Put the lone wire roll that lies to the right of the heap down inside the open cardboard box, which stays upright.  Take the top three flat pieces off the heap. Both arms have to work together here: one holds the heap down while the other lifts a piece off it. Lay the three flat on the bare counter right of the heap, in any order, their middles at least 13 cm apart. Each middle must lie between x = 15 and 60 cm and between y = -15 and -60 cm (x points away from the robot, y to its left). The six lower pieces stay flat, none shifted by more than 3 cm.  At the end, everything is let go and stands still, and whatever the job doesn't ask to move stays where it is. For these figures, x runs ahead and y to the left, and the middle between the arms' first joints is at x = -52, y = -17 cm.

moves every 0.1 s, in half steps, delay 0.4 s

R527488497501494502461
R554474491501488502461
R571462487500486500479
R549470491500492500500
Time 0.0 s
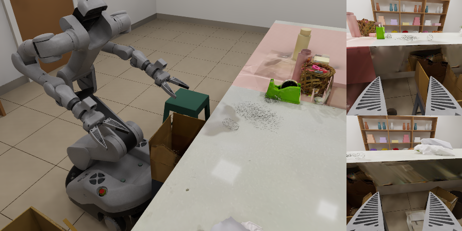C535 R443690473578535448444500417119e321643579 L514692579577535447444498417119e379639673

R549470491498492501500
R558468490499488503500
R572458489500486500500
R549466491499490498500
R548466490497490499500e562566416
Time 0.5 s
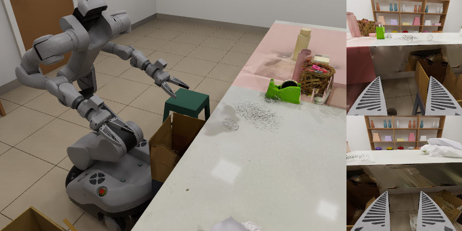C535 R453686471581538455451500413078e327659570 L514692579577535447444498417119e379639673

R560468489499488503500
R571458484498486501500
R547464488499492498500
R547470488500494500500
R559472492502490503500
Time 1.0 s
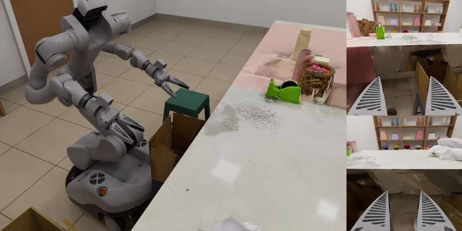C535 R466680469584540463460500408078e341678552 L514692579577535447444498417119e379639673

R572464489501488504500e540492303
R543476481499494506500e512480334
R549476484499496510500e532468330
R566468483499496510500e561460335
R580460483501496509500e589454348
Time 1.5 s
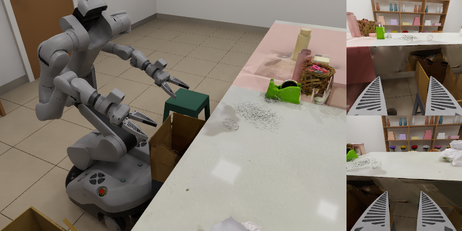C535 R480674469587540472469501405078e360687527 L514692579577535447444498417119e379639673

R559466480499496506500e560458388
R559466480499500506500e559458408
R567476499503502508500
R573468495503502508500
R547470491e506434415
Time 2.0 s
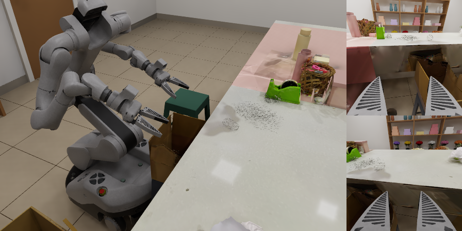C535 R493670469586546477473502404078e369682499 L514692579577535447444498417119e379639673

R543474486499508503500e475386382
R559488509504508509500
R567470485501512509500e524304369
R548454464498514501500e525356419
R557448470499516503500e545330430
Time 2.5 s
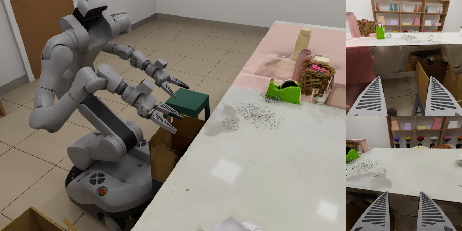C535 R507667472583552480474504403078e379668477 L514692579577535447444498417119e379639673

R569446488502516503500
R586442503503518505500e607286466
R572440493499516503500e588322478
R578440494498520504500e606322497
R587440500499522506500e621334520
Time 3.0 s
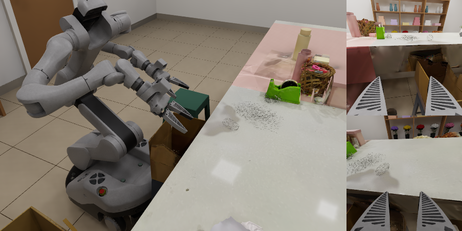C535 R517671477576562480470506405078e383636457 L514692579577535447444498417119e379639673

R595438516501518504500e627366543
R564454520498508501500
R554480527502508506500
R555502529508514512500
R565496536507514510500
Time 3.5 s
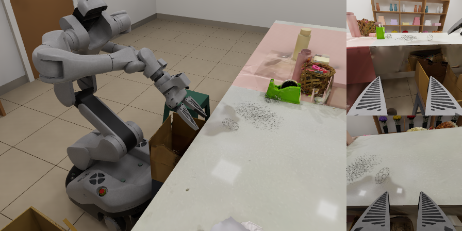C535 R531669480567570473456507410078e404605456 L514692579577535447444498417119e379639673

R546492527503508508500e561458553
R536496522502506506500e549464549
R537494519502508506500
R534496518502506506500
R527500518503504505500
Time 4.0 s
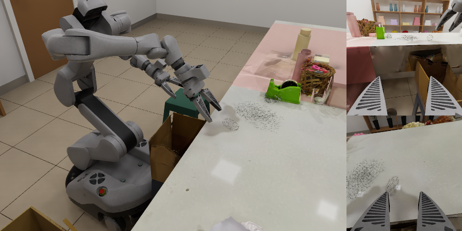C535 R545666487558576471447508416078e424594467 L514692579577535447444498417119e379639673

R518506517503504505500e526484536
R514506514503504505500e521480532
R515492509
R512496507499502503500
R509502506
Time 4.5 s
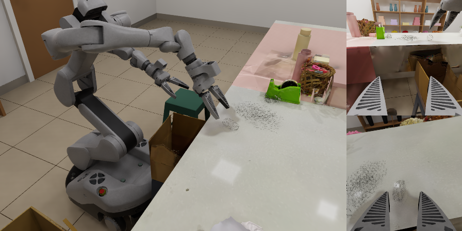C535 R553666491552579469442507419078e434590477 L514692579577535447444498417119e379639673

R507504507501502502500
R507506510502502503500
R506504508
R503504508
R499504506
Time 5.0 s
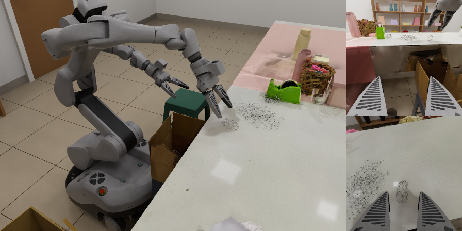C535 R556665492550580468440506421078e438588482 L514692579577535447444498417119e379639673

R498504504
R498502504
hold
hold
hold
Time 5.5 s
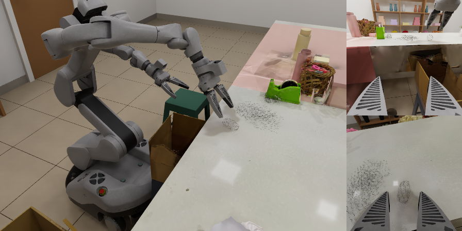C535 R557665493549581468439506421078e440589484 L514692579577535447444498417119e379639673

R510524493505500497500
R517544486509500496500
R514540481507502496500
R511534481
R513530484
R514526486502500499500
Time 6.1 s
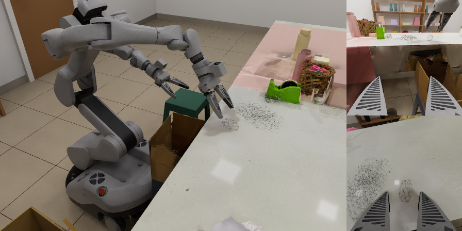C535 R558668494550582471439509421078e440591484 L514692579577535447444498417119e379639673

R511520491
R507516488
R508516490
R508514490
R507512493
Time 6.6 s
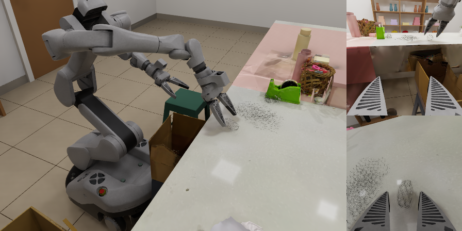C535 R561675491551582474439513422078e440596483 L514692579577535447444498417119e379639673

R504510492
R504512492
R506512491e503518501
R504508492e503516501
R501506497
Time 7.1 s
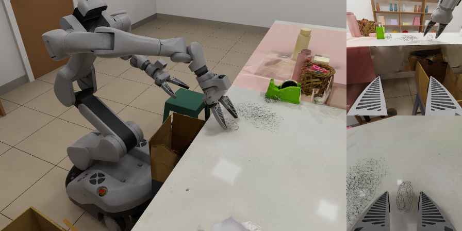C535 R563678490551582474439513422078e441598484 L514692579577535447444498417119e379639673

R501500494
R502498496
R502498496
R502498496
hold
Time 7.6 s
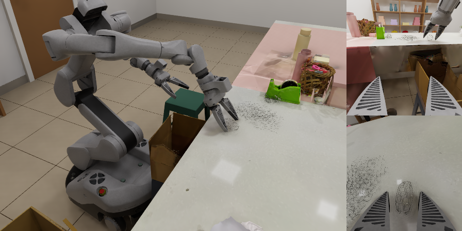C535 R564680490551582474439513422078e442601484 L514692579577535447444498417119e379639673

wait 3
R500498500500500500460
R500498500500500500460
R500500500500500500462
R500500500500500500487
R500500500500500500490
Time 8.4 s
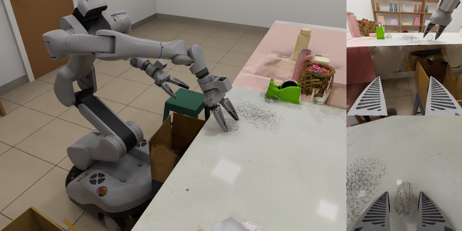C535 R564680489551582473439513422069e442601484 L514692579577535447444498417119e379639673

R500500500500500500490
R495466503496486501490
R490432507494472502490
R474418512494464506490
R456424517497464509490
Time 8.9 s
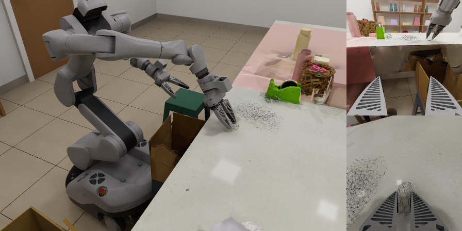C535 R564680489551582474439513422032e441600484 L514692579577535447444498417119e379639673

R442454521499472513490
R435480521500480514490
R431494529502484518490
R454494518501490512490
R457496519501490512490
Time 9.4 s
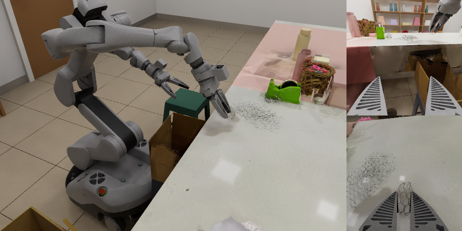C535 R557667492551584484460507409032e436591479 L514692579577535447444498417119e379639673

R440500525501486516490
R429498527502484518490
R454496518501490512490
R454498518501492512490
R440502525501488516490
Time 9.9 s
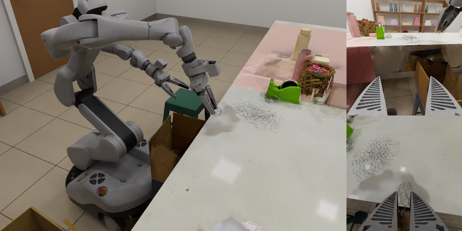C535 R543666497542590490471503404032e433585477 L514692579577535447444498417119e379639673

R428502526500484519490
R452502515501490512490e491462511
R452506515502490513490e492458513
R443502523501488516490
R434506527502486518490
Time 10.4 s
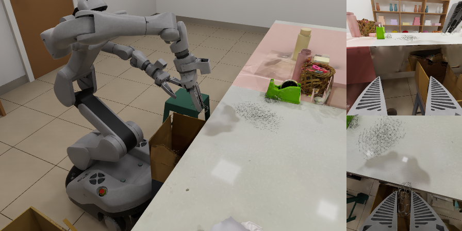C535 R529667503530595495481501402032e431582477 L514692579577535447444498417119e379639673

R455506515501492512490
R464524514499494510490e497472517
R461540516501494512490
R452552522502494513490
R467536512501496509490
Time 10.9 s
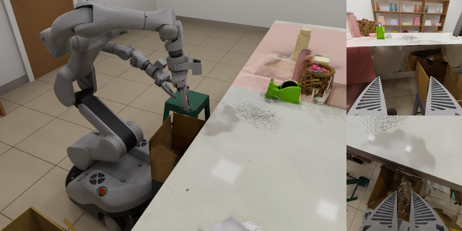C535 R515669508518598499491501400032e430576479 L514692579577535447444498417119e379639673

R484548505502500506490
R491566501
R489582502501504504490e514532496
R491552504e510520501
R495552503499504503490
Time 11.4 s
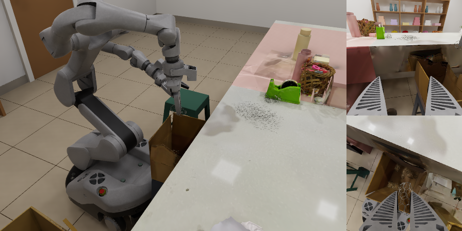C535 R507677511510600500495501400032e430575480 L514692579577535447444498417119e379639673

R498566501
R496582498499504503490
R496556501
R496554501502504503490e509548492
R499566498501506502490e509560489
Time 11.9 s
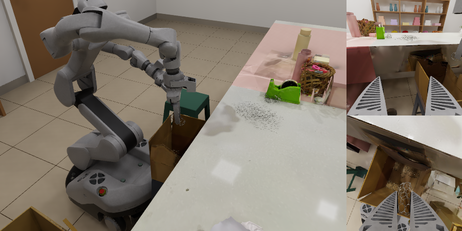C535 R506691511508600500492500400032e433581479 L514692579577535447444498417119e379639673

R498580501501508502490
R498554504
R497554502499504503490
R498566497
R497580499502504503490e507570500
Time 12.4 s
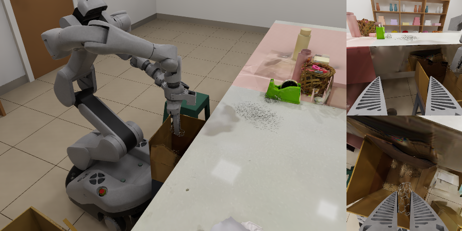C535 R506707511506600500489500401031e435592478 L514692579577535447444498417119e379639673

R497554499e502556496
R494556502502506503490
R496566501
R497580502499506503490
R496554501e502550506
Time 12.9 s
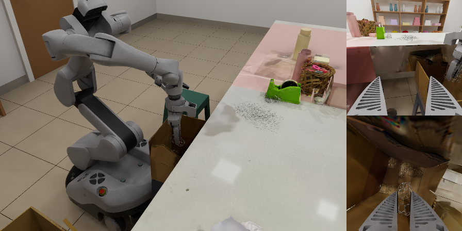C535 R506722511505600500486501401031e437603478 L514692579577535447444498417119e379639673

R497554502e499554506
R496568501501504502490
R493580500502506503490
R497554502
R494554499500504500490
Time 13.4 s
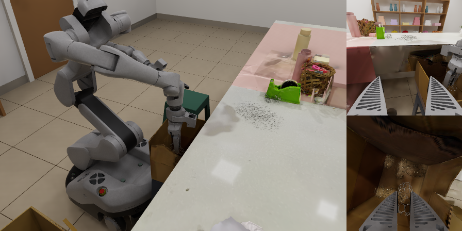C535 R506735511504600499483500402031e439615480 L514692579577535447445497417119e379639673

R496566498
R495574496498504501490e495564522
R494554499e496552519
R489548505502504503490
R495542503
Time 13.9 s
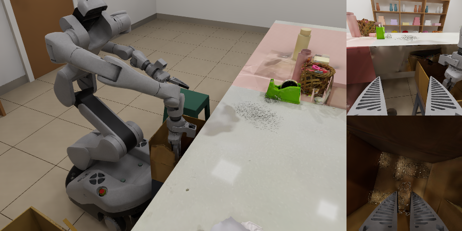C535 R506750510503600500480501402031e439626483 L514692579577535447445497417119e379639673

R496538505
R494528502
R494524502
R496522501
R494520502
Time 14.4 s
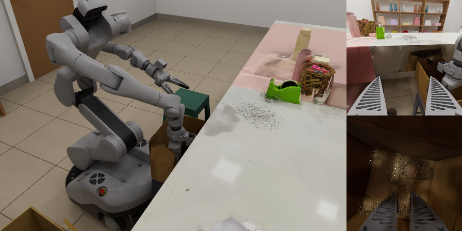C535 R506762509503600500477501403031e438636488 L514692579577535447445497417119e379639673

R494518502
R494516499
R494514499
R496514501
R496514501
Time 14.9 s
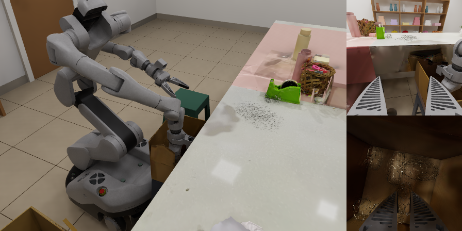C535 R506766510503600500477501403031e438640491 L514692579577535447445497417119e379639673

R496510501
R496508501
R494506499
R494506499
R496506501
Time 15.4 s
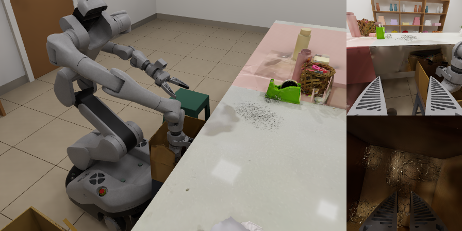C535 R506769510503600500477501403031e438641493 L514692579577535447445497417119e379639673

R496504501
R494504499
R494504499
R496504501
R496504501
R494504499
R494504499
R496504501
R496504501
R497504499500500500522 L500500500500500500460
R497504499500500500522 L500500500500500500460
R496504501500498500516 L500500500500500500460
L500500500500500500460
L500500500500500500460
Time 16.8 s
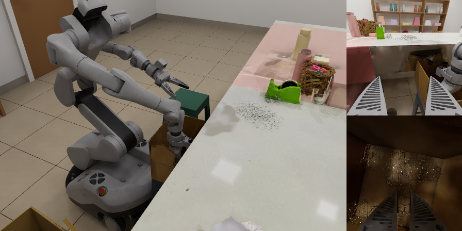C535 R506769510503600500477501403034e438642493 L514692579577535447445497417109e379639673

L500500500500500500472
L500500500500500500488
hold
hold
hold
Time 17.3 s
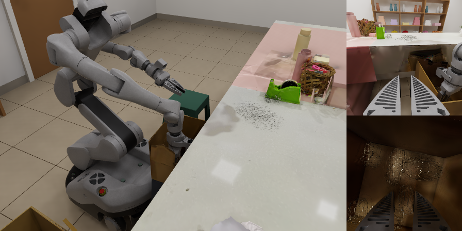C535 R505770510502600500477501403051e438642492 L514692579577535447445497417022e380640673

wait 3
R502470499 L523486487496500505500
R502442499 L544472476492500510500
R507422500 L551462469489502509500
R508420502501500497500 L549462470490502507500
R508430502 L541468475492502506500e558578479
R507430503501498497500e495466474 L537470476493500504500e563576475
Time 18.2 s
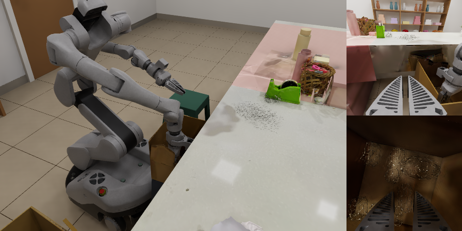C535 R504767510502600500478500402051e438640490 L516691579576537447445495417013e382644672

R508424504499496498500e495464477 L538472477494500506500
R502424503500496500500 L539468476493502507500
R503450505 L528474484
R503448505502496499500 L527474480494500502500e558542476
R500434507501494497500 L530476480493500504500e578550465
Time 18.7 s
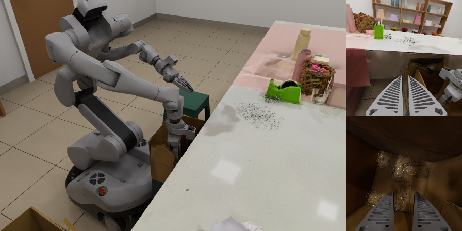C535 R506750510504600499479500402051e437628482 L526685573573539444445485418013e394664665

R503420505501494497500 L540472481494500506500
R505446504 L528478484
R502446503501498497500e498450489 L529476483495502503500
R499434506502496496500e492438484 L532478483494502506500e590500539
R507418500500496493500 L544476487496500508500e610494547
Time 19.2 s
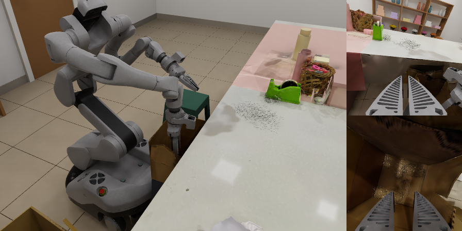C535 R506735510504600499483500401051e436619478 L533680569570541442445478419013e411678656

R504446499 L536480493e584488543
R503448501499498496500 L541476492496498505500e581494518
R503434505499496496500 L543476489496498505500
R505418504501494494500e489436495 L544472483494500506500
R502446503e494448502 L529480486e553478530
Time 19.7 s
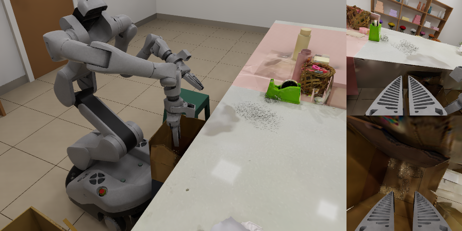C535 R506720510507600499486500401051e434607474 L539676564567541439446472421013e429682656

R502446499498496497500 L531482489497498502500e547466546
R498434504499496496500 L531486485494498506500
R499422503499494496500 L538484482494498509500
R501448504 L527486487496498505500e544464533
R502448503501496497500 L530484487496496505500e542458542
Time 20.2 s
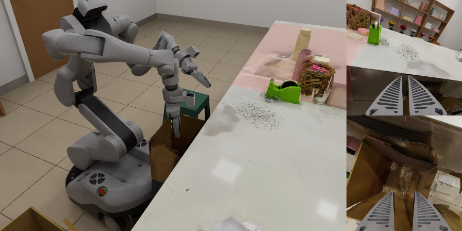C535 R507707510511599499489501401051e432596473 L547671561566542437448466422013e446679660

R501434504501496494500e484446505 L532490483496496508500
R505420504500494493500e481434508 L541486482494494509500
R506446501 L528486488496496505500e535466520
R513450498500496493500 L530486487493494504500e535458527
R523442495501496490500 L531492482494494509500
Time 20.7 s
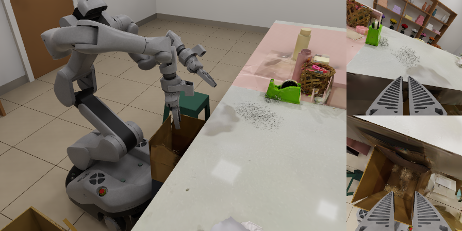C535 R507693510514599499492501400051e429588472 L554668557564543437452459423013e458672667

R531428492500494486500 L537492480492492510500
R521454496500496493500 L528486488494494506500
R532466491501496490500e493488500 L526488488494494506500e533458517
R552466487501496483500e491496494 L532492483493492507500e539448520
R562460481500496478500 L538494485494490509500
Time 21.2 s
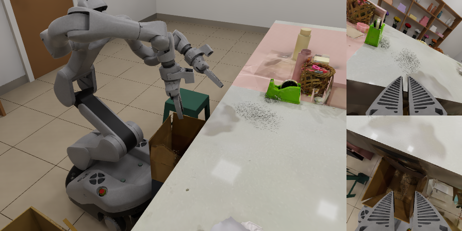C535 R510678509522598500496501400051e425579472 L562666553564545438459451423013e468665669

R538474492501498487500 L524494489496494505500
R539490491501500487500 L525490491496492505500e528466506
R559492485502498482500 L529496486494490509500e535456506
R568492484503498479500 L537492487494488509500
R541498492502500489500 L524492493496492505500
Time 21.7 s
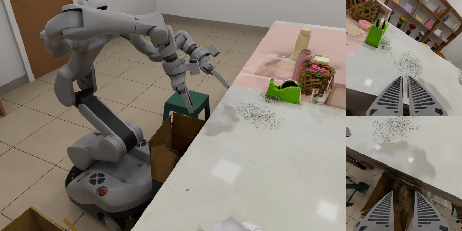C535 R521669505534594500500500400051e422577471 L569665549565546439467445423013e476658668

R542498491501500487500e504534488 L522490490495492503500e524466501
R561496484502498482500e503544486 L524498486493490507500e531460499
R567506478504498481500 L536492489494488509500
R542504487502500489500 L523490492496492505500
R543500489501500487500 L522488490495492503500e524470496
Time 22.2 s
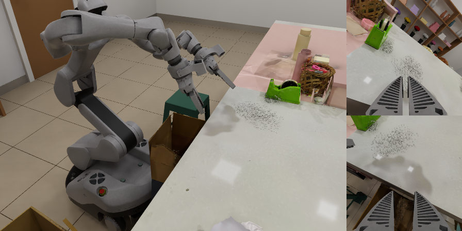C535 R534667501547588500501500400051e422581469 L575664545566548442476440424013e483653667

R561494484502498482500 L524500486494490506500e529464493
R571498480503498479500 L534492490493488507500
R543500489503500486500 L524488493495492503500
R544500490503500486500e507538496 L521492491494492506500e522474490
R559496485502498482500e511546498 L524498486494490509500e530462487
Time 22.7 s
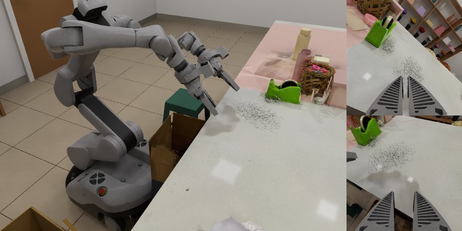C535 R547666496559581501503500400051e422589467 L580665542567550445486436425013e489646665

R567506478502500482500 L537488490493486507500
R542506487502500489500 L526484492495492503500
R546506494503500486500 L523488492495492503500e521470488
R563508490502500482500 L526498488496490508500e527462482
R572514489503500479500 L537484490493486507500
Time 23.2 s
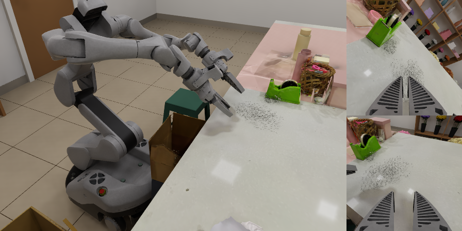C535 R562665491571570503504499400051e423597466 L586666539568552449497432427013e495640661

R542514494502500489500 L527480494494490502500
R539524498502500489500e515550512 L522486490495492503500
R559528499501500483500e520566520 L523498487496490508500e523470477
R562540502503500483500 L530488487493488507500
R540530507502500489500 L528478496494492502500
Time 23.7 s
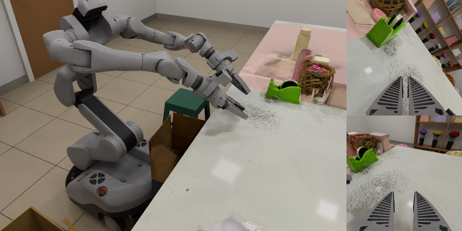C535 R576665488581559504505500400051e426605467 L592665537570554452507429430013e501634656

R533522507503500491500 L519490492495494503500
R534520504503500491500 L513500491496494505500e514474486
R531522503502500492500 L512496490496494505500e514470486
R525520505500500493500 L521480498496494501500
R519520504501500494500 L515486497497496502500
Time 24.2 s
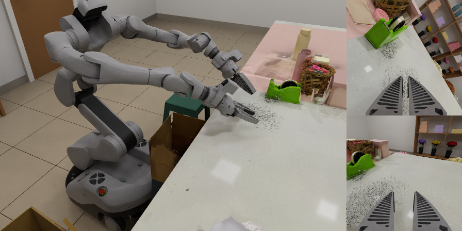C535 R588670487588548504505499400051e431617471 L597665534570555455515427433013e506630652

R514518503 L507498493
R511516502501500497500 L504500495499498503500e508472494
R511512502e503524512 L502502496499498503500e509466496
R508514502501500497500 L514480503496496498500
R507516503 L511486498
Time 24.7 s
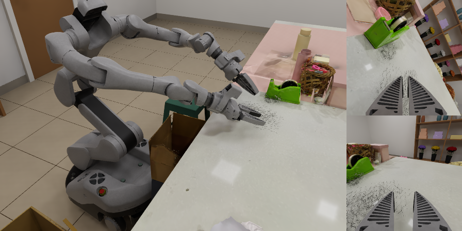C535 R595672488591542505505499400051e434623476 L600664533570557457520426436013e508627649

R508514502503502498500 L505500497498498501500
R508506502 L502498496e507474496
R504506502 L501500497e506474498
L509478503
L506488501
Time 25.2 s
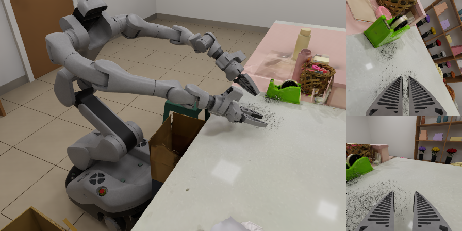C535 R598674488592540505505499400051e435627479 L601665532570557457522426437013e509623648

L502496499
hold
hold
hold
hold
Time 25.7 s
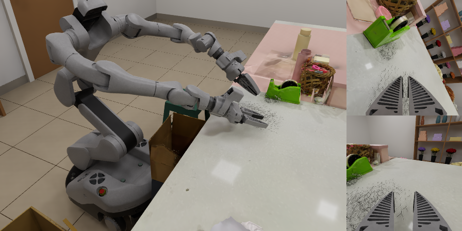C535 R598675488592539505505500400051e436628480 L601664532570557458523425437013e510620647

R507512500499500498460 L513512494
R516524502499500498460 L524524486
R514530503500500500473 L526526481
R508528504 L526520481
R504520502 L519514485e510486482
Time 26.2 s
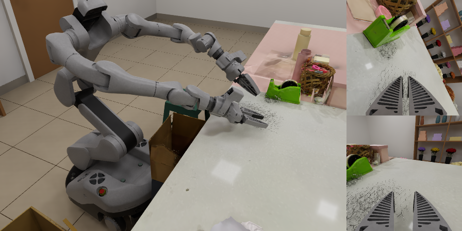C535 R599675488592539504505500400042e436629480 L602665532570557458523426437013e510620647

R500516500 L514510488e509482485
R497514499 L521492496
R497514499 L517500496
R497512499 L507510493
R497512499 L504508492
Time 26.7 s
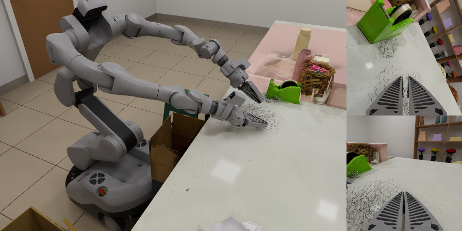C535 R601680488592538504505500400002e438632485 L606672528569558457523426437013e512621642

R499512498 L504506492e505486489
R499512498 L506506494e505482489
R498510501 L515492497
R498510501 L512494499
R497510499
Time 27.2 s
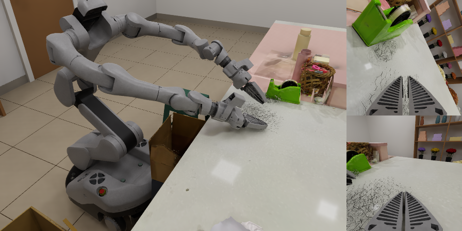C535 R601681488592538504505500400002e438633486 L609674526570558458523426437013e513620640

R497510499
R497508499
R497508499
R497508499
R497508499
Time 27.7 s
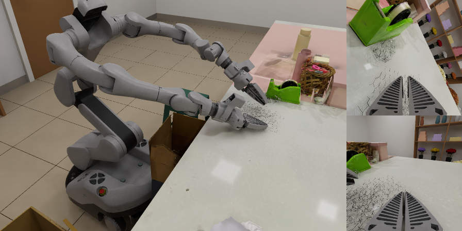C535 R602682488593538504505500400002e438634486 L611674526570557458523426437013e513618639

R497508499
R497508499
R497508499
R497508499
R497508499
R497508499
R497508499
R497508499 L509506496
R497508499 L518512491
R497508499 L513510494
R497508499 L510508493
R497508499 L513508494
R497508499 L510506493
R497508499 L508504494e505488489
R497508499 L507506496e505488489
R497508499 L513492498
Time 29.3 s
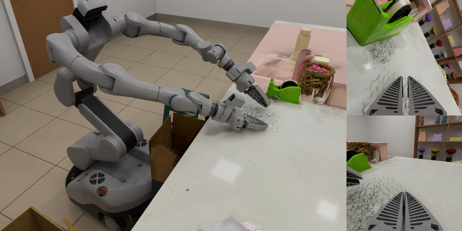C535 R602682488593537504505500400002e438634486 L614676524570557458523426437013e514619636

R497508499 L512498499
R497506499 L508506497
R497506499 L507506496
R497508499 L502502496
R497508499
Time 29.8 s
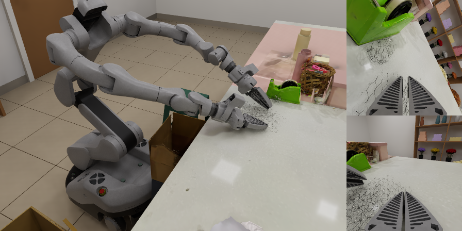C535 R602682488593537504505500400002e438634486 L616678523570557457523426437013e515617634

R497506499
R497506499
R497508499
R497508499
R497506499
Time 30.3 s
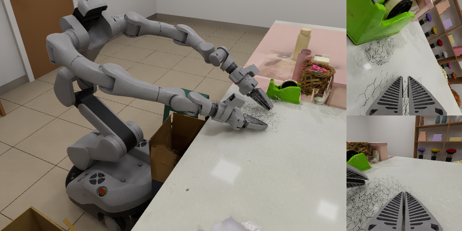C535 R602682488593537504505500400002e438634486 L617679523570557457523426437013e515618633

R497506499
R497508499
R497508499
R497506499
R497506499
R497508499
R497508499 L501500502501500502487
R497506499 L501500502500500500487
R497506499
R497508499
R497508499
R497506499
R497506499
R497508499 L503490501
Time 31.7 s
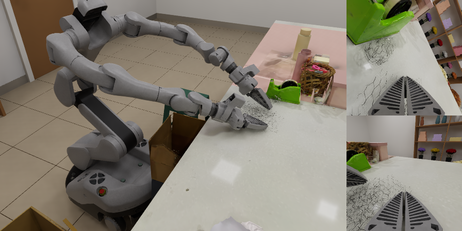C535 R602682488593537504505500400002e438634486 L617678522570557457523426437001e515617633

R497508499 L504480502
R497506499 L502470503
R497506499 L501464502
R497508499 L500458500
R497508499 L500452500
R497506499 L500448500
R497506499 L502446499
R497508499 L502466499
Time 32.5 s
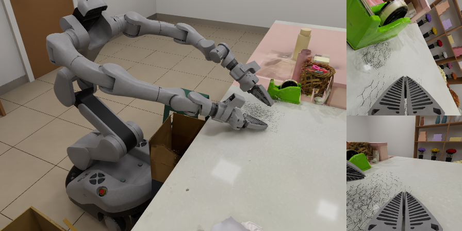C535 R602682488593537504505500400002e438634486 L617674523570557458523426437001e515615634

R497508499 L499484498
R497506499
R497506499
R497508499
R497508499
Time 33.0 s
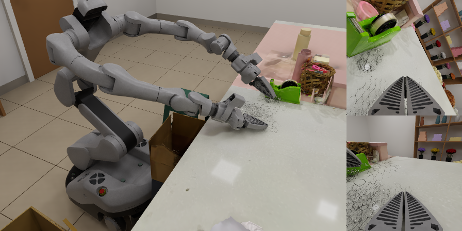C535 R602682488593537504505500400002e438634486 L618664524570557458523425437001e515612635

R497506499
R497506499
R497508499
R497508499
R497506499
R497506499
R497508499
R497492499 L499496498
R497478499 L499492496
R494464494 L498490494
R493452490 L498490494500502500499
R475456476 L498490494e501480497
R457462464 L498490494e501478497
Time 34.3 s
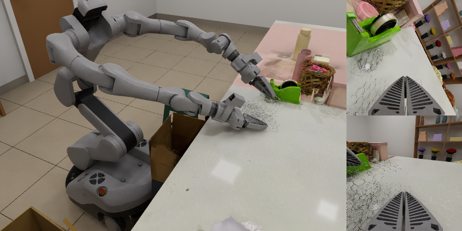C535 R601682489592538505505500400002e438633485 L618663524570557458523426437001e515611635

R442466459 L502476484499502498499
R435468464 L497478473499504498499
R455474475502504499500e454494459 L493492476
R458480484499506498500e457502468 L488502460502506499499
R444494499500506500500 L480506441502508499499
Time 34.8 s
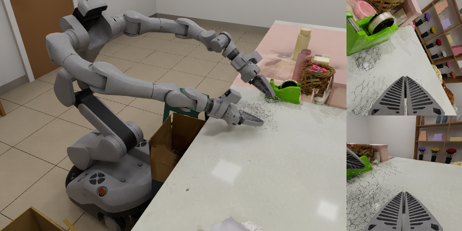C535 R594675485592539505506499400002e432628476 L617661522569558457522426437001e515609634

R433496501501506502500 L476504427502508499499
R458490499 L486502449
R458486499502504499500 L486502449501506497499
R445486500501506497500 L482504440502506496499e502490456
R436484501501508497500 L476504424502508499499e502488446
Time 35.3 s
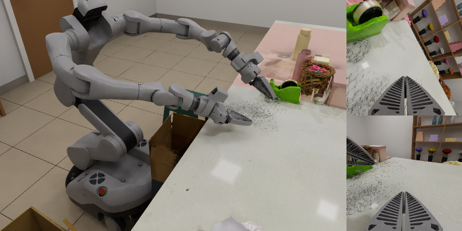C535 R580673482592539502502499400002e419626465 L614660512567558454519426436001e516608628

R460486500 L487492448
R460484500501504497500e465508487 L485496448499506498499
R448484501499506498500e455510486 L480502437501508497499
R433494504501508502500 L474504424501508497499
R456496503 L485500448
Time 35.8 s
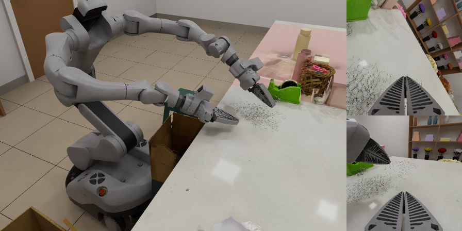C535 R567672483592539498498500400002e409625459 L609661498565558451516427434001e517607618

R455490501502504499500 L484510451501506497499
R437490503502506499500 L483518442501506497499
R433492504502508499500 L480522437502506499499
R433492504500508500500 L481532443
R434492505499506498500 L485538452
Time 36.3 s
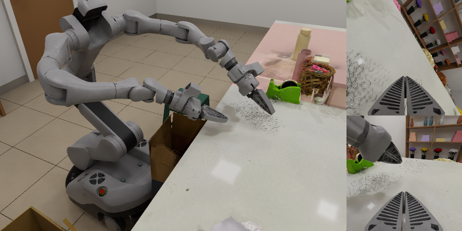C535 R555670484592539493493499400002e399626456 L605661485563557448512426434001e516606608

R440490504501506497500e448514498 L485540459
R461494499e467514500 L492528477
R483502499 L494526480
R496498498 L497528481
R500494500 L495530482
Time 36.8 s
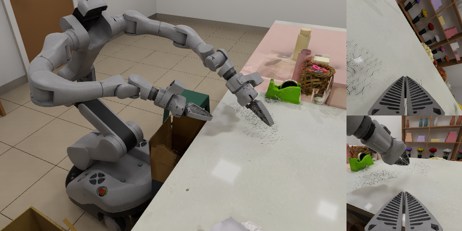C535 R539669485592538488488499401002e388626454 L601667472562557446510427433001e514608597

R500494500 L496526486
R500494500 L497522488
R500494500 L498518489
R502494499 L498512494
R502496499 L499512498
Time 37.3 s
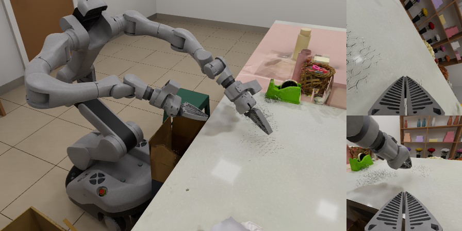C535 R536669485591538487486500401002e385628454 L599673467562557446510426433001e511611591

L500512500
L500514500
L503514501
L503514501
L503510501
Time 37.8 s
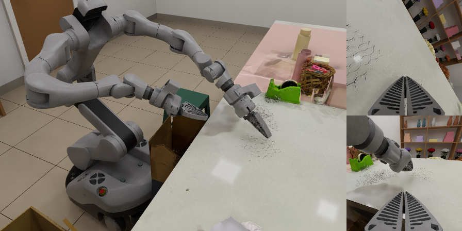C535 R536668486592538487486500401002e385628454 L599676465562558446510426433001e510612588

L500506500
L500504500
L500504500
L503504501
L503504501
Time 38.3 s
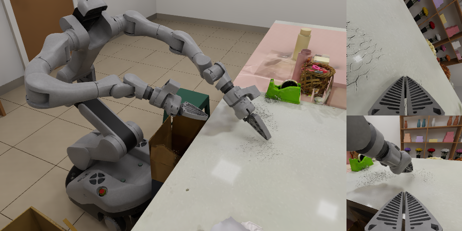C535 R536668486592538487486500401002e385628454 L599678465562558446510426433001e510613588

hold
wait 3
R500500500500500500523 L501500502500500500515
R500500500500500500523 L500500500500500500515
R500500500500500500514 L500500500500500500512
hold
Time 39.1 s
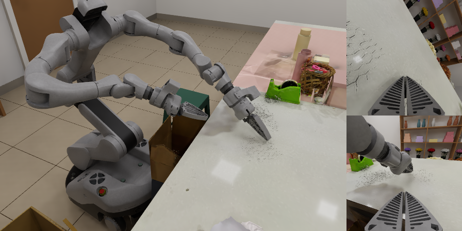C535 R536668486592538487486500401002e385628454 L599679465562557446510427433001e510613588

hold
hold
hold
L509498513
L515494526
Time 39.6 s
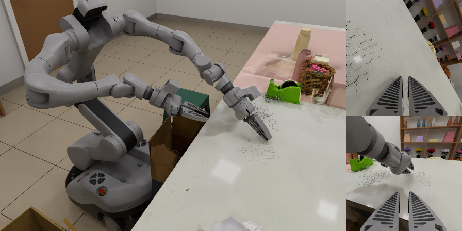C535 R536668486592538487486500401024e385628454 L599679465562557446510427433014e510613588

L512466528
L501440523
L501444512
L503452529504506492500
L500452548508514487500
L504462543508510490500
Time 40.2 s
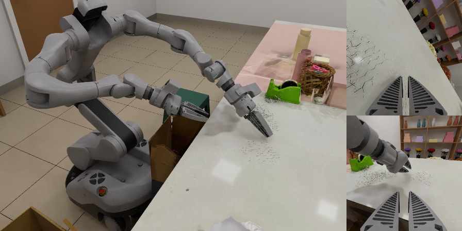C535 R536668485592538487486500401024e385628454 L600676469562557447509427432014e512612593

R511502524 L507482551510514486500
R522506548 L503494558515522478500
R530508567 L507498572518524476500
R529512569 L507498572518522476500
R530512571 L507496569516522477500
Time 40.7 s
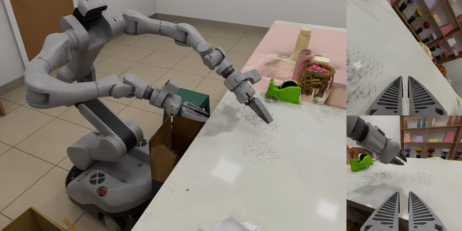C535 R536668486592538487486500401024e386628454 L600665477562555444499430429014e516607605

R529512569 L506496570516524477500
R529512569501500502500e564532532 L507496572518524476500e491498578
R529512569e562536536 L507498572518524476500e489500574
R527524573 L502510573517524479500
R526520572 L504510574517522479500
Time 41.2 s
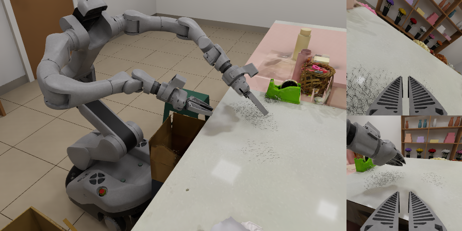C535 R543669499592538486486499401024e400631458 L600665492561551439469444423014e517605623

R527516571 L505502573518522476500
R529512565 L506500570518524476500
R534492559501504497500e633288556 L506500570516524477500
R550454553498504489500e618332573 L507498572516522477500
R554450553495500489500e580414570 L506502575518522476500
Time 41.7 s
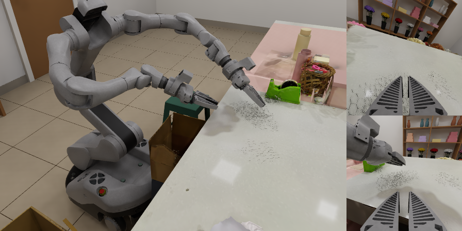C535 R550673515591539487486499401024e415633465 L601666509557548433443465426014e514603640

R541482547498498494500 L507504572516520477500
R519504526 L506502549509512489500
R512512518 L510510537506506494500
R513512516e520484527 L515516533504504495500
R513512516e523476531 L516520535504504495500
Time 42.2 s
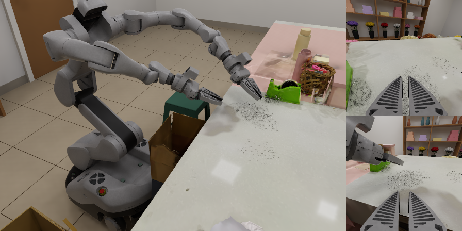C535 R558674528591539486485499401024e436608476 L601667525552546428422491438014e509601652

R513498513 L513516527e495514511
R511500509 L510514519e497514507
R508508504 L505530518
R506510506e514480522 L505522516
R504512507e515472526 L508510512
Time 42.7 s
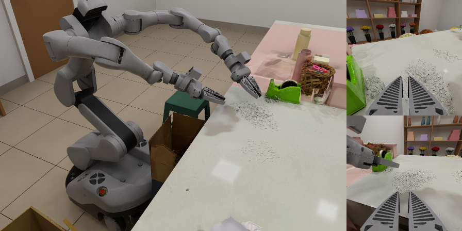C535 R562676532591539486485500401024e440606482 L604669534551546427418499443014e506601656

R508494509 L507508510
R506496506 L507508510
R506504501 L507508510
R506506501e510478522 L508508509
R503508501e512470526 L506506506
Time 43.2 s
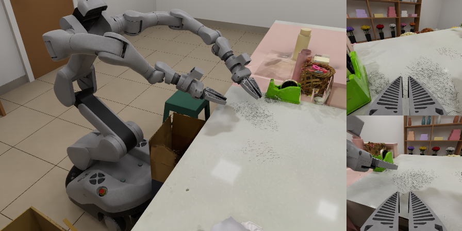C535 R563677533591539486485500401024e443603486 L605673537550546427418499443014e506603657

R503492505 L502504503
R502494503
hold
R499502496
R499502496
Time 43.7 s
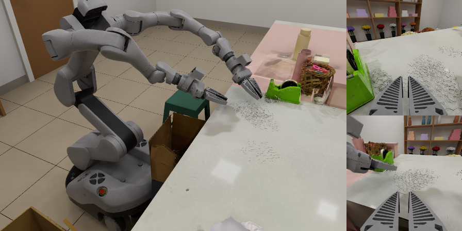C535 R565677534591539486485500401024e445600489 L606675538551546427418499442014e506604657

hold
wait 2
R507512500 L505512497500500500492
R513520498 L509522492500500500492
R508522502 L505518489
R507520503e509500518 L503514491500500500505
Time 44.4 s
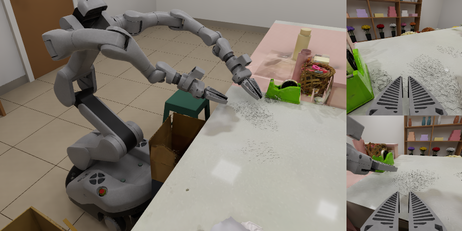C535 R565677534591539486485500401024e445599490 L606675538551546427418499443014e506604657

R508520502e510498519 L504514492
R512506504 L503516493
R513502501 L502512496
R512506499 L501510497
R508510502 L499508498
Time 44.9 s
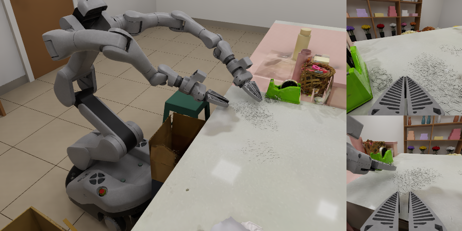C535 R567681533591539486485500401024e446601492 L608678537551546427418500442001e507605655

R502510503 L499504498
R499508503 L499506498
R498506504e504494509 L501510497
R498506504e504492509 L499508498
R501498504 L500504500
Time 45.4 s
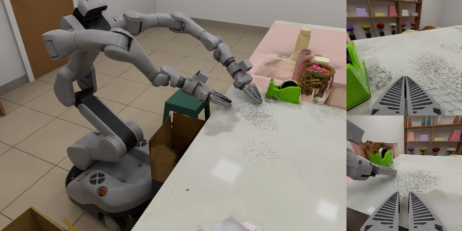C535 R570681533591538486485500401024e447601493 L608681537551546428418500442001e508607654

L498504501
L498504501
L498504501
L498504501
L500504500
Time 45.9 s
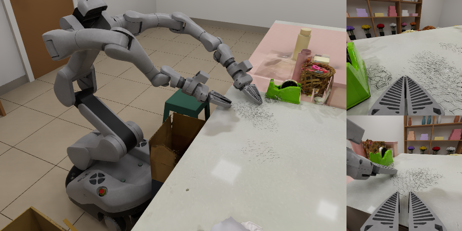C535 R570682533591539486485500401024e447601494 L608682537551546427418500442001e508607653

L500504500
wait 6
R500500500500500500484
R500500500500500500484
R500500500500500500493
R500500500500500500495
R500500500500500500495
R500500500500500500495
R500500500500500500504
hold
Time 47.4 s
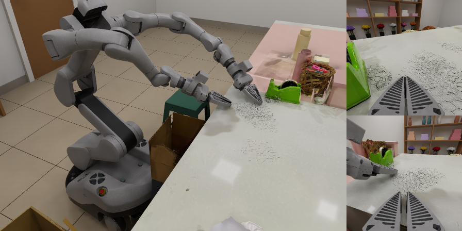C535 R570682533591539486485500401014e447600494 L608682537551546427418500442001e508607653

R500488500
R500474500
R496462493
R490458488
R481456479
R476454475
R486468483
R497482492e497482502
R501492502e502490506
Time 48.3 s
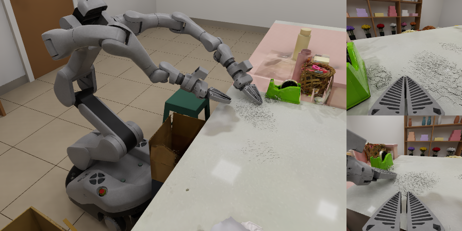C535 R568675532591539486485500401014e445595492 L608682537551546427418500442001e508607653

R499496503
hold
hold
hold
hold
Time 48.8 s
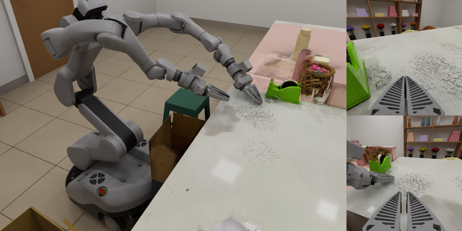C535 R565671529591539486485500401014e443589490 L608682537551546427418500442001e508607653

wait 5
R488498474
R473498448501502502500
R465498429
R477494455501502502500
R477494455501504502500
R471498445
R465498432501504502500
R479494457
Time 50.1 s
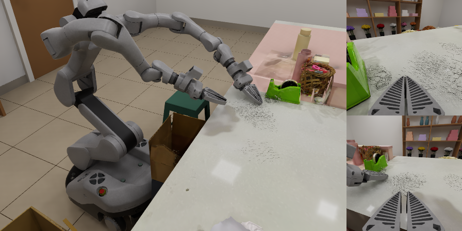C535 R560671520591540485484500401014e438586484 L608682537551546427418500442001e508607653

R479494457503502501500
R471498445
R466496431504504502500
R479494457
R477496455
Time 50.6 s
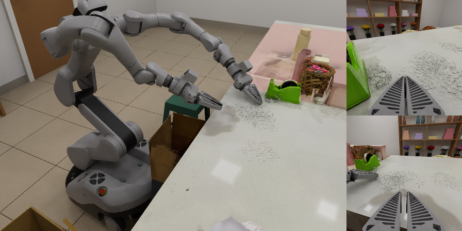C535 R554670508590541484481501402014e432582478 L608682537551546427418500442001e508607653

R468502444499502503500
R463498433502504503500
R477498458
R477498455
R469500446499500503500
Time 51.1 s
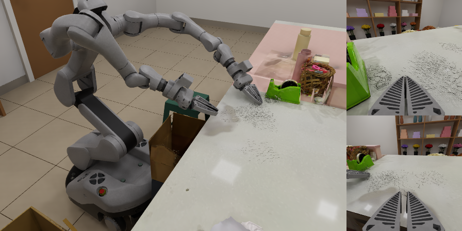C535 R547670495589542483480503402014e423578471 L608682537551546427418500442001e508607653

R463498433502504503500e431506461
R478496459e447514468
R475502452
R469502446501502502500
R462502432
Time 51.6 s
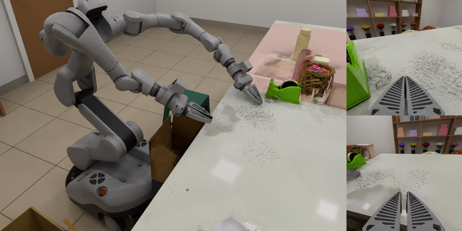C535 R539669482588544482478503402014e412576466 L608682537551546427418500442001e508607653

R479498461e444520477
R479504461501502502500e440532475
R467518443
R464522438
R470518441e438538483
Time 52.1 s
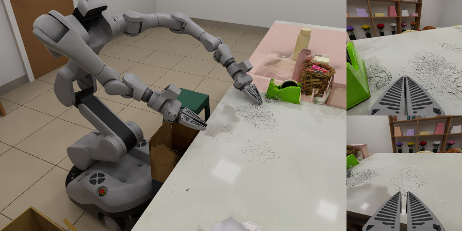C535 R533669469587545481476504403014e399577460 L608682537551546427418500442001e508607653

R474522446e436550483
R473530448
R476528461
R479528468e461544492
R483524475e460552493
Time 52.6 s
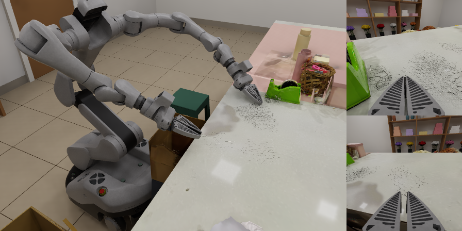C535 R526671458587545480476504403014e385584455 L608682537551546427418500442001e508607653

R482528473
R486524478
R491516487e477532498
R492516491e476536499
R490522492
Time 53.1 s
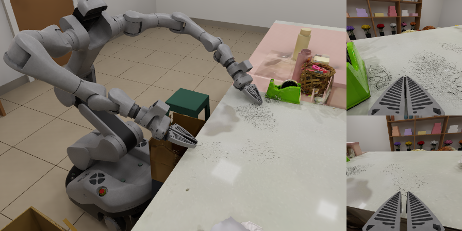C535 R522676450587545480475505403014e376593453 L608682537551546427418500442001e508607653

R492522496
R496518498
R499516496e493526500
R499514496e490528499
R489524495
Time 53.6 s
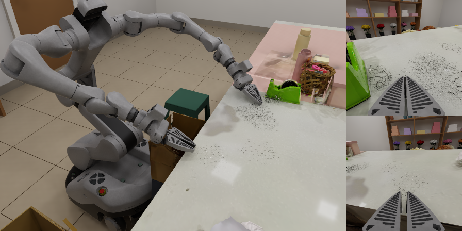C535 R520678448587545480475505403014e372599453 L608682537551546427418500442001e508607653

R493514497
R499506498
R499506498
R497508499
R497506499
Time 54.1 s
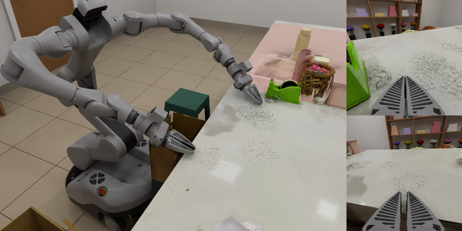C535 R520680447587545480475505403014e371603453 L608682537551546427418500442001e508607653

hold
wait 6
R500500500501500502517
R500500500501500502517
R502496499500502500512
R503494501
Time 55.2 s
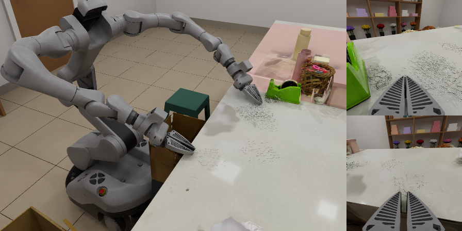C535 R520681447587546480475505403014e371603453 L608682537551546427418500442001e508607653

R502496503
hold
hold
R486490504
R470482505
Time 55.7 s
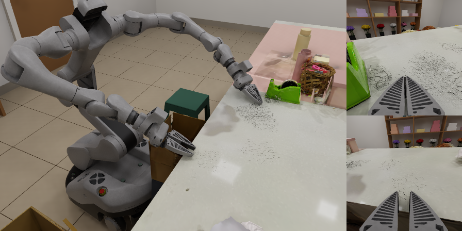C535 R520681447586546479475504403029e371603453 L608682537551546427418500442001e508607653

R485460524516502499500
R513432544532504498500e480498506
R533440557534504497500e509496499
R536474558534504497500
R522500541522502500500
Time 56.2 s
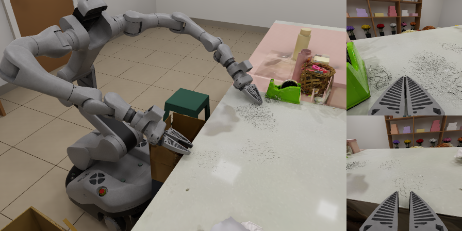C535 R517679449586547480474507404029e368602454 L608682537551546427418500442001e508607653

R525510541522502500500
R536510551529504500500
R528514539522504500500
R529516541522504500500
R538514550529504500500
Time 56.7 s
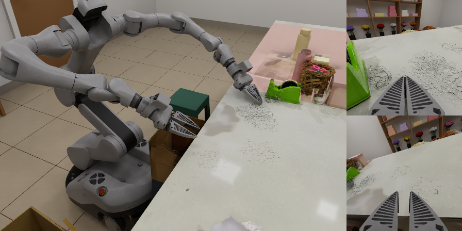C535 R524668461587548490471533410029e370601453 L608682536551546427418500442001e508607653

R529516541522502500500
R529518541522504500500e532526498
R538514550531506499500e539532498
R525524538526504502500
R526522540523502502500
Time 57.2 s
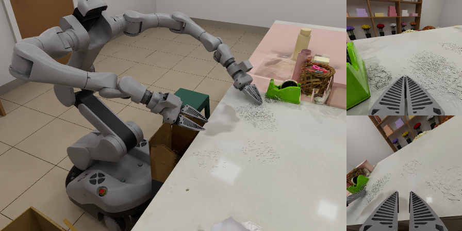C535 R533668472588548498469553421029e380602452 L608682536551546427418500442001e508607653

R538512550528504498500
R529514541522504500500
R529518541523504502500
R539512548531504499500e536546507
R529516541523502499500e526548507
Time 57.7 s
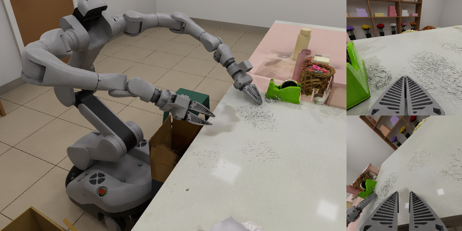C535 R542669483588546506468570436029e389606452 L608682536551546427418500442001e508607653

R522534541524504503500
R535522553530504502500
R530514542523502499500e528552513
R529518543523504499500e523564516
R529532548528504503500
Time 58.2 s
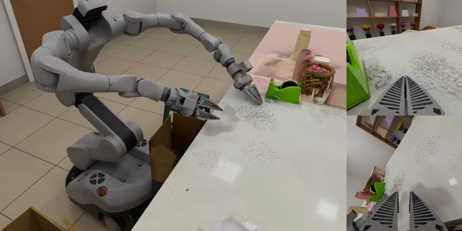C535 R551669494590543512467582454029e397614454 L608682536551546427418500442001e508607653

R523530542524504503500
R526524533517502501500e520562523
R528522527516502499500e515572526
R518546527517502503500
R514538524512500504500
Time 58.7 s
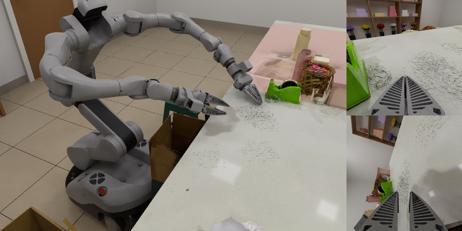C535 R560670505591538519467591475029e405625457 L608682536551546427418500442001e508607653

R510516515508500502500
R507514510e500546519
R509516506504500499500e498554523
R501540509505500504500
R501532509
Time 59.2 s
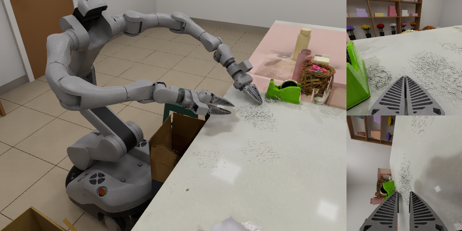C535 R566672511591535521467594487029e409635462 L608682536551546427418500442001e508607653

R507514507503498501500
R508514504e500534519
R506514506503500501500e500538522
R498530508
R497520507
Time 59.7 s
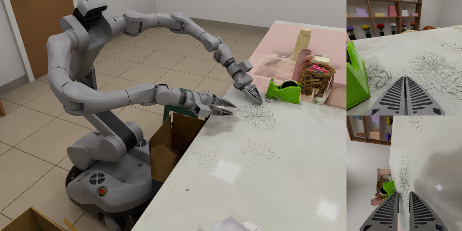C535 R569674512592534522468594490029e410642465 L608682536551546427418500442001e508607653

R498508501
R499506503
R499506503
R498506501
R498506501
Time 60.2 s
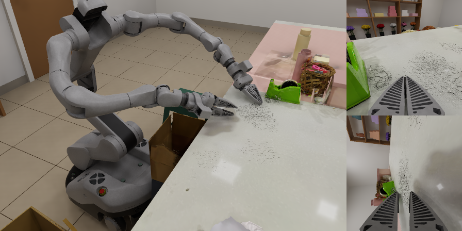C535 R570676512592533522468594492029e410646468 L608682536551546427418500442001e508607653

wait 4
R506506501
R512510504
R517512508
R518514510e513522523
R510512508e506524520
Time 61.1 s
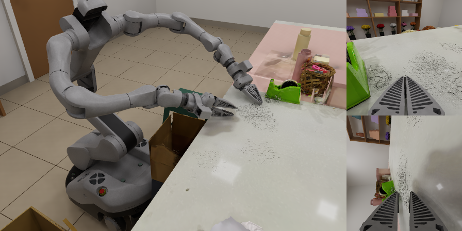C535 R570676512591534522467594491029e411647469 L608682536551546427418500442001e508607653

R507512510
R509508506
R512500504
R508498504
R508496504e506512513
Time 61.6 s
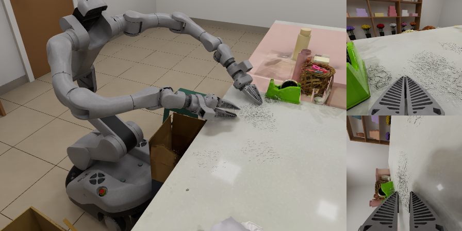C535 R574678513592534522468594491029e413650472 L608682536551546427418500442001e508607653

R511496502e507512514
R509506506
R509504506
R507498503
R504496502
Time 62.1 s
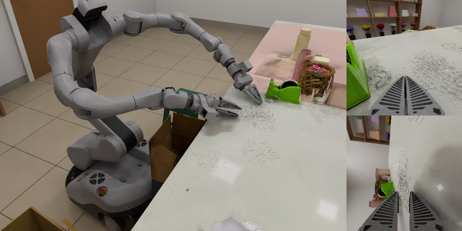C535 R576678513592533522468594491029e415651474 L608682536551546427418500442001e508607653

R501496502
R501496502
R500496500
R500496500
hold
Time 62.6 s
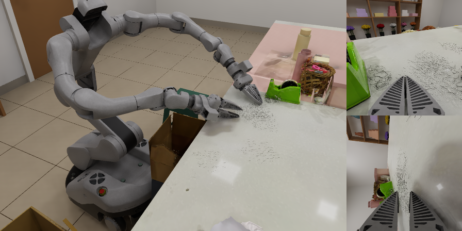C535 R577679514591534522467594492029e416652475 L608682536551546427418500442001e508607653

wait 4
R500500500501500502471
R500500500501500502471
R500500500502500499489
hold
hold
R500504500
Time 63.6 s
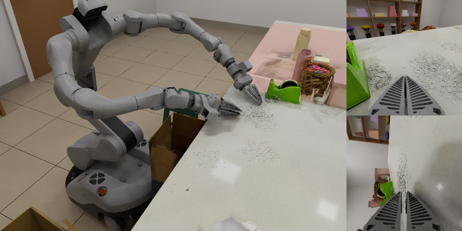C535 R577679514591534522467594491007e416652475 L608682536551546427418500442001e508607653

hold
hold
R501490502
R501478502
R503468501
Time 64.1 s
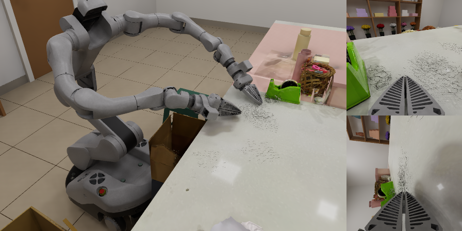C535 R578679514592533523468594492002e416652475 L608682536551546427418500442001e508607653

R505462497
R497460488
R488458482e490500492
R478460471e481504489
R470476477
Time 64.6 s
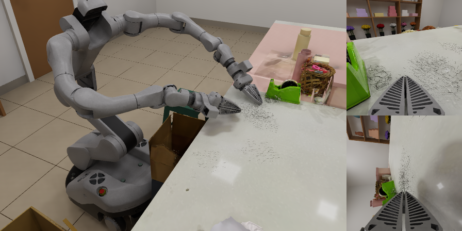C535 R578676515591534523467594492002e416651475 L608682536551546427418500442001e508607653

R478490485
R491496494
hold
hold
hold
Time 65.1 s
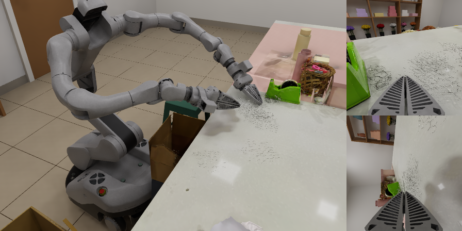C535 R574667510592533523468594492002e413650472 L608682536551546427418500442001e508607653

R482500476498504508498 L498492501
R464500452498506516498 L498482501
R461490437497510514498 L500476500
R459490434495510515498e478496485 L504464499
R457492435495510515498e481500489 L505454497
R457506442495508515498 L505452497
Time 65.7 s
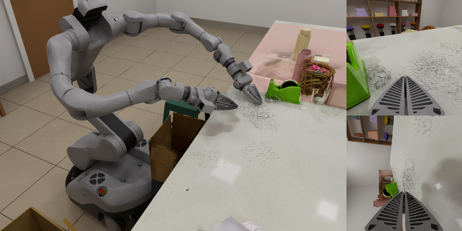C535 R570668508590537522463593492002e411649470 L608682537551547427418500443001e508607653

R456506440497508517498 L500456507
R457494435498510516498 L494458516
R460488435497510514498e487486487 L490462521
R462500439497508509498e479494490 L489460524
R464518449497506507498 L490460525
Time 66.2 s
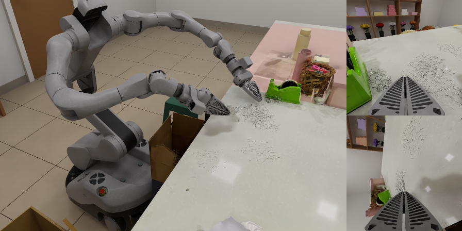C535 R559668493585551515450586493002e406647466 L607677537550548428418500443001e507604655

R466524455497504507498 L493462522
R481512474 L498472511
R488514482 L497472509
R487518484 L492470510
R486520483 L493470512
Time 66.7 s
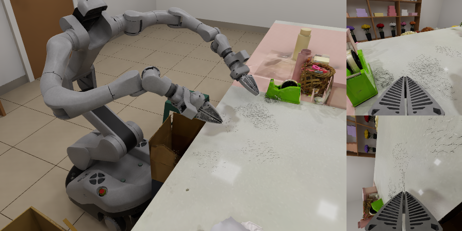C535 R550668479580559508441581495002e401644462 L603671543550548428418500443001e503602661

R490516485 L496474508
R492512488 L496474505
R493510490 L498476504
R497510492 L501480502
R499510496 L501482497
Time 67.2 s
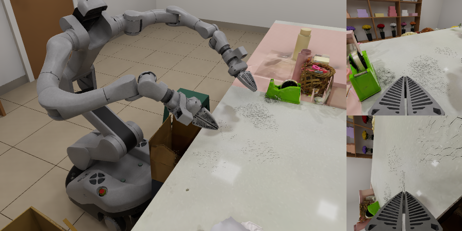C535 R546672475580560507440580495002e397644461 L602668546551548428418500442001e500600665

R501510497 L502482496
R501512497 L502484496
R499512496 L502484496
R499510496 L502484496
R499508496 L502488496
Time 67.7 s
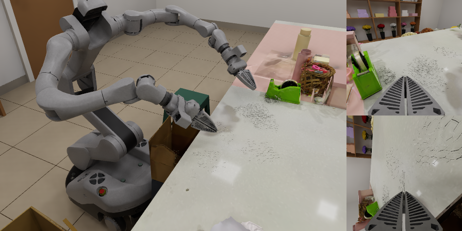C535 R545674474580560508440580495002e395645461 L601667547551548428418500442001e499600666

R501506497 L502494499
R501506497 L502496499
R499504498
hold
hold
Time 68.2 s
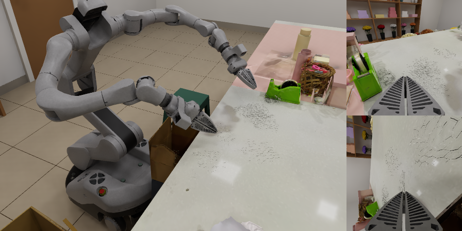C535 R545675474580559508441580495002e394645461 L601665547551547428418500442001e499600666

hold
R500502500500500500534
R500500500500500500534
R500498500500500500524
R501498497500500500505
hold
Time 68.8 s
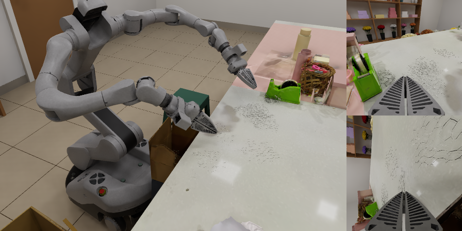C535 R545676474580560508441580495007e394645461 L601665547551547428418500442001e499600666

hold
hold
hold
hold
R487498499
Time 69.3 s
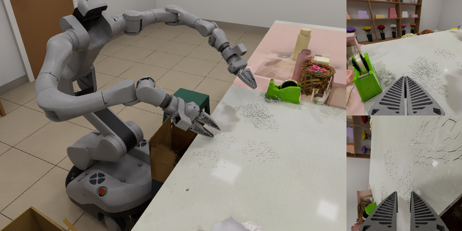C535 R545676473580560508440580495034e394645461 L601665547551547428418500442001e499600666

R476498499
R461484499
R455470496
R452450493
R452440493
R472460494e483494497
R491484494e497506502
R496508505
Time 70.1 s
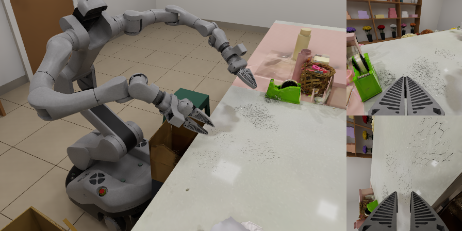C535 R537671473580560508441580494034e388643459 L601665547551547428418500442001e499600666

R498504504
hold
hold
hold
hold
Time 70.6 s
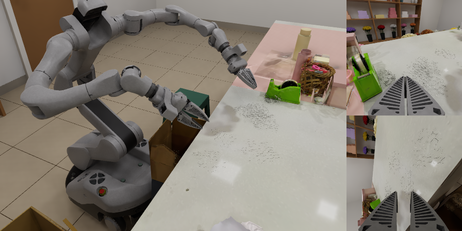C535 R532665472580560507440580495034e384641458 L601665547551547428418500442001e499600666

L500500500500500500533
L500500500500500500533
L500500500500500500518
hold
hold
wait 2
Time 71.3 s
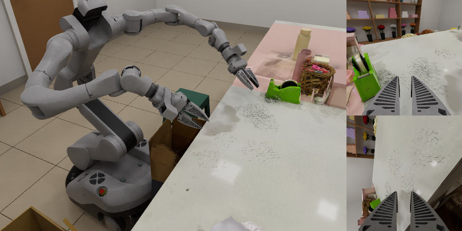C535 R532665472580560508440580495034e384641458 L601665547551547428418500442032e499600666

hold
hold
hold
hold
hold
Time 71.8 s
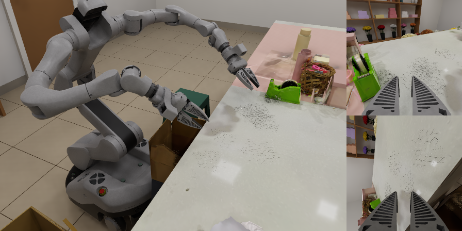C535 R532665472580560508440580495034e384641458 L601665547551547428418500442034e499600666

hold
hold
hold
hold
hold
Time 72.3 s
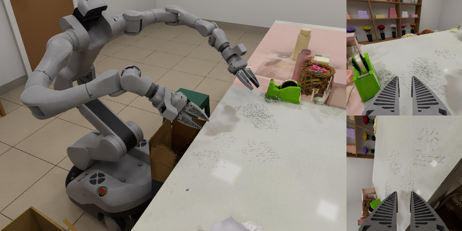C535 R532665472580560508440580495034e384641458 L601665547551547428418500442034e499600666

hold
hold
hold
hold
hold
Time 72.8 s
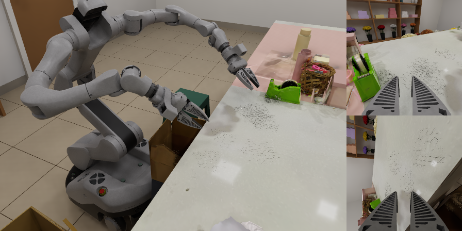C535 R532665472580560508440580495034e384641458 L601665547551547428418500442034e499600666

done
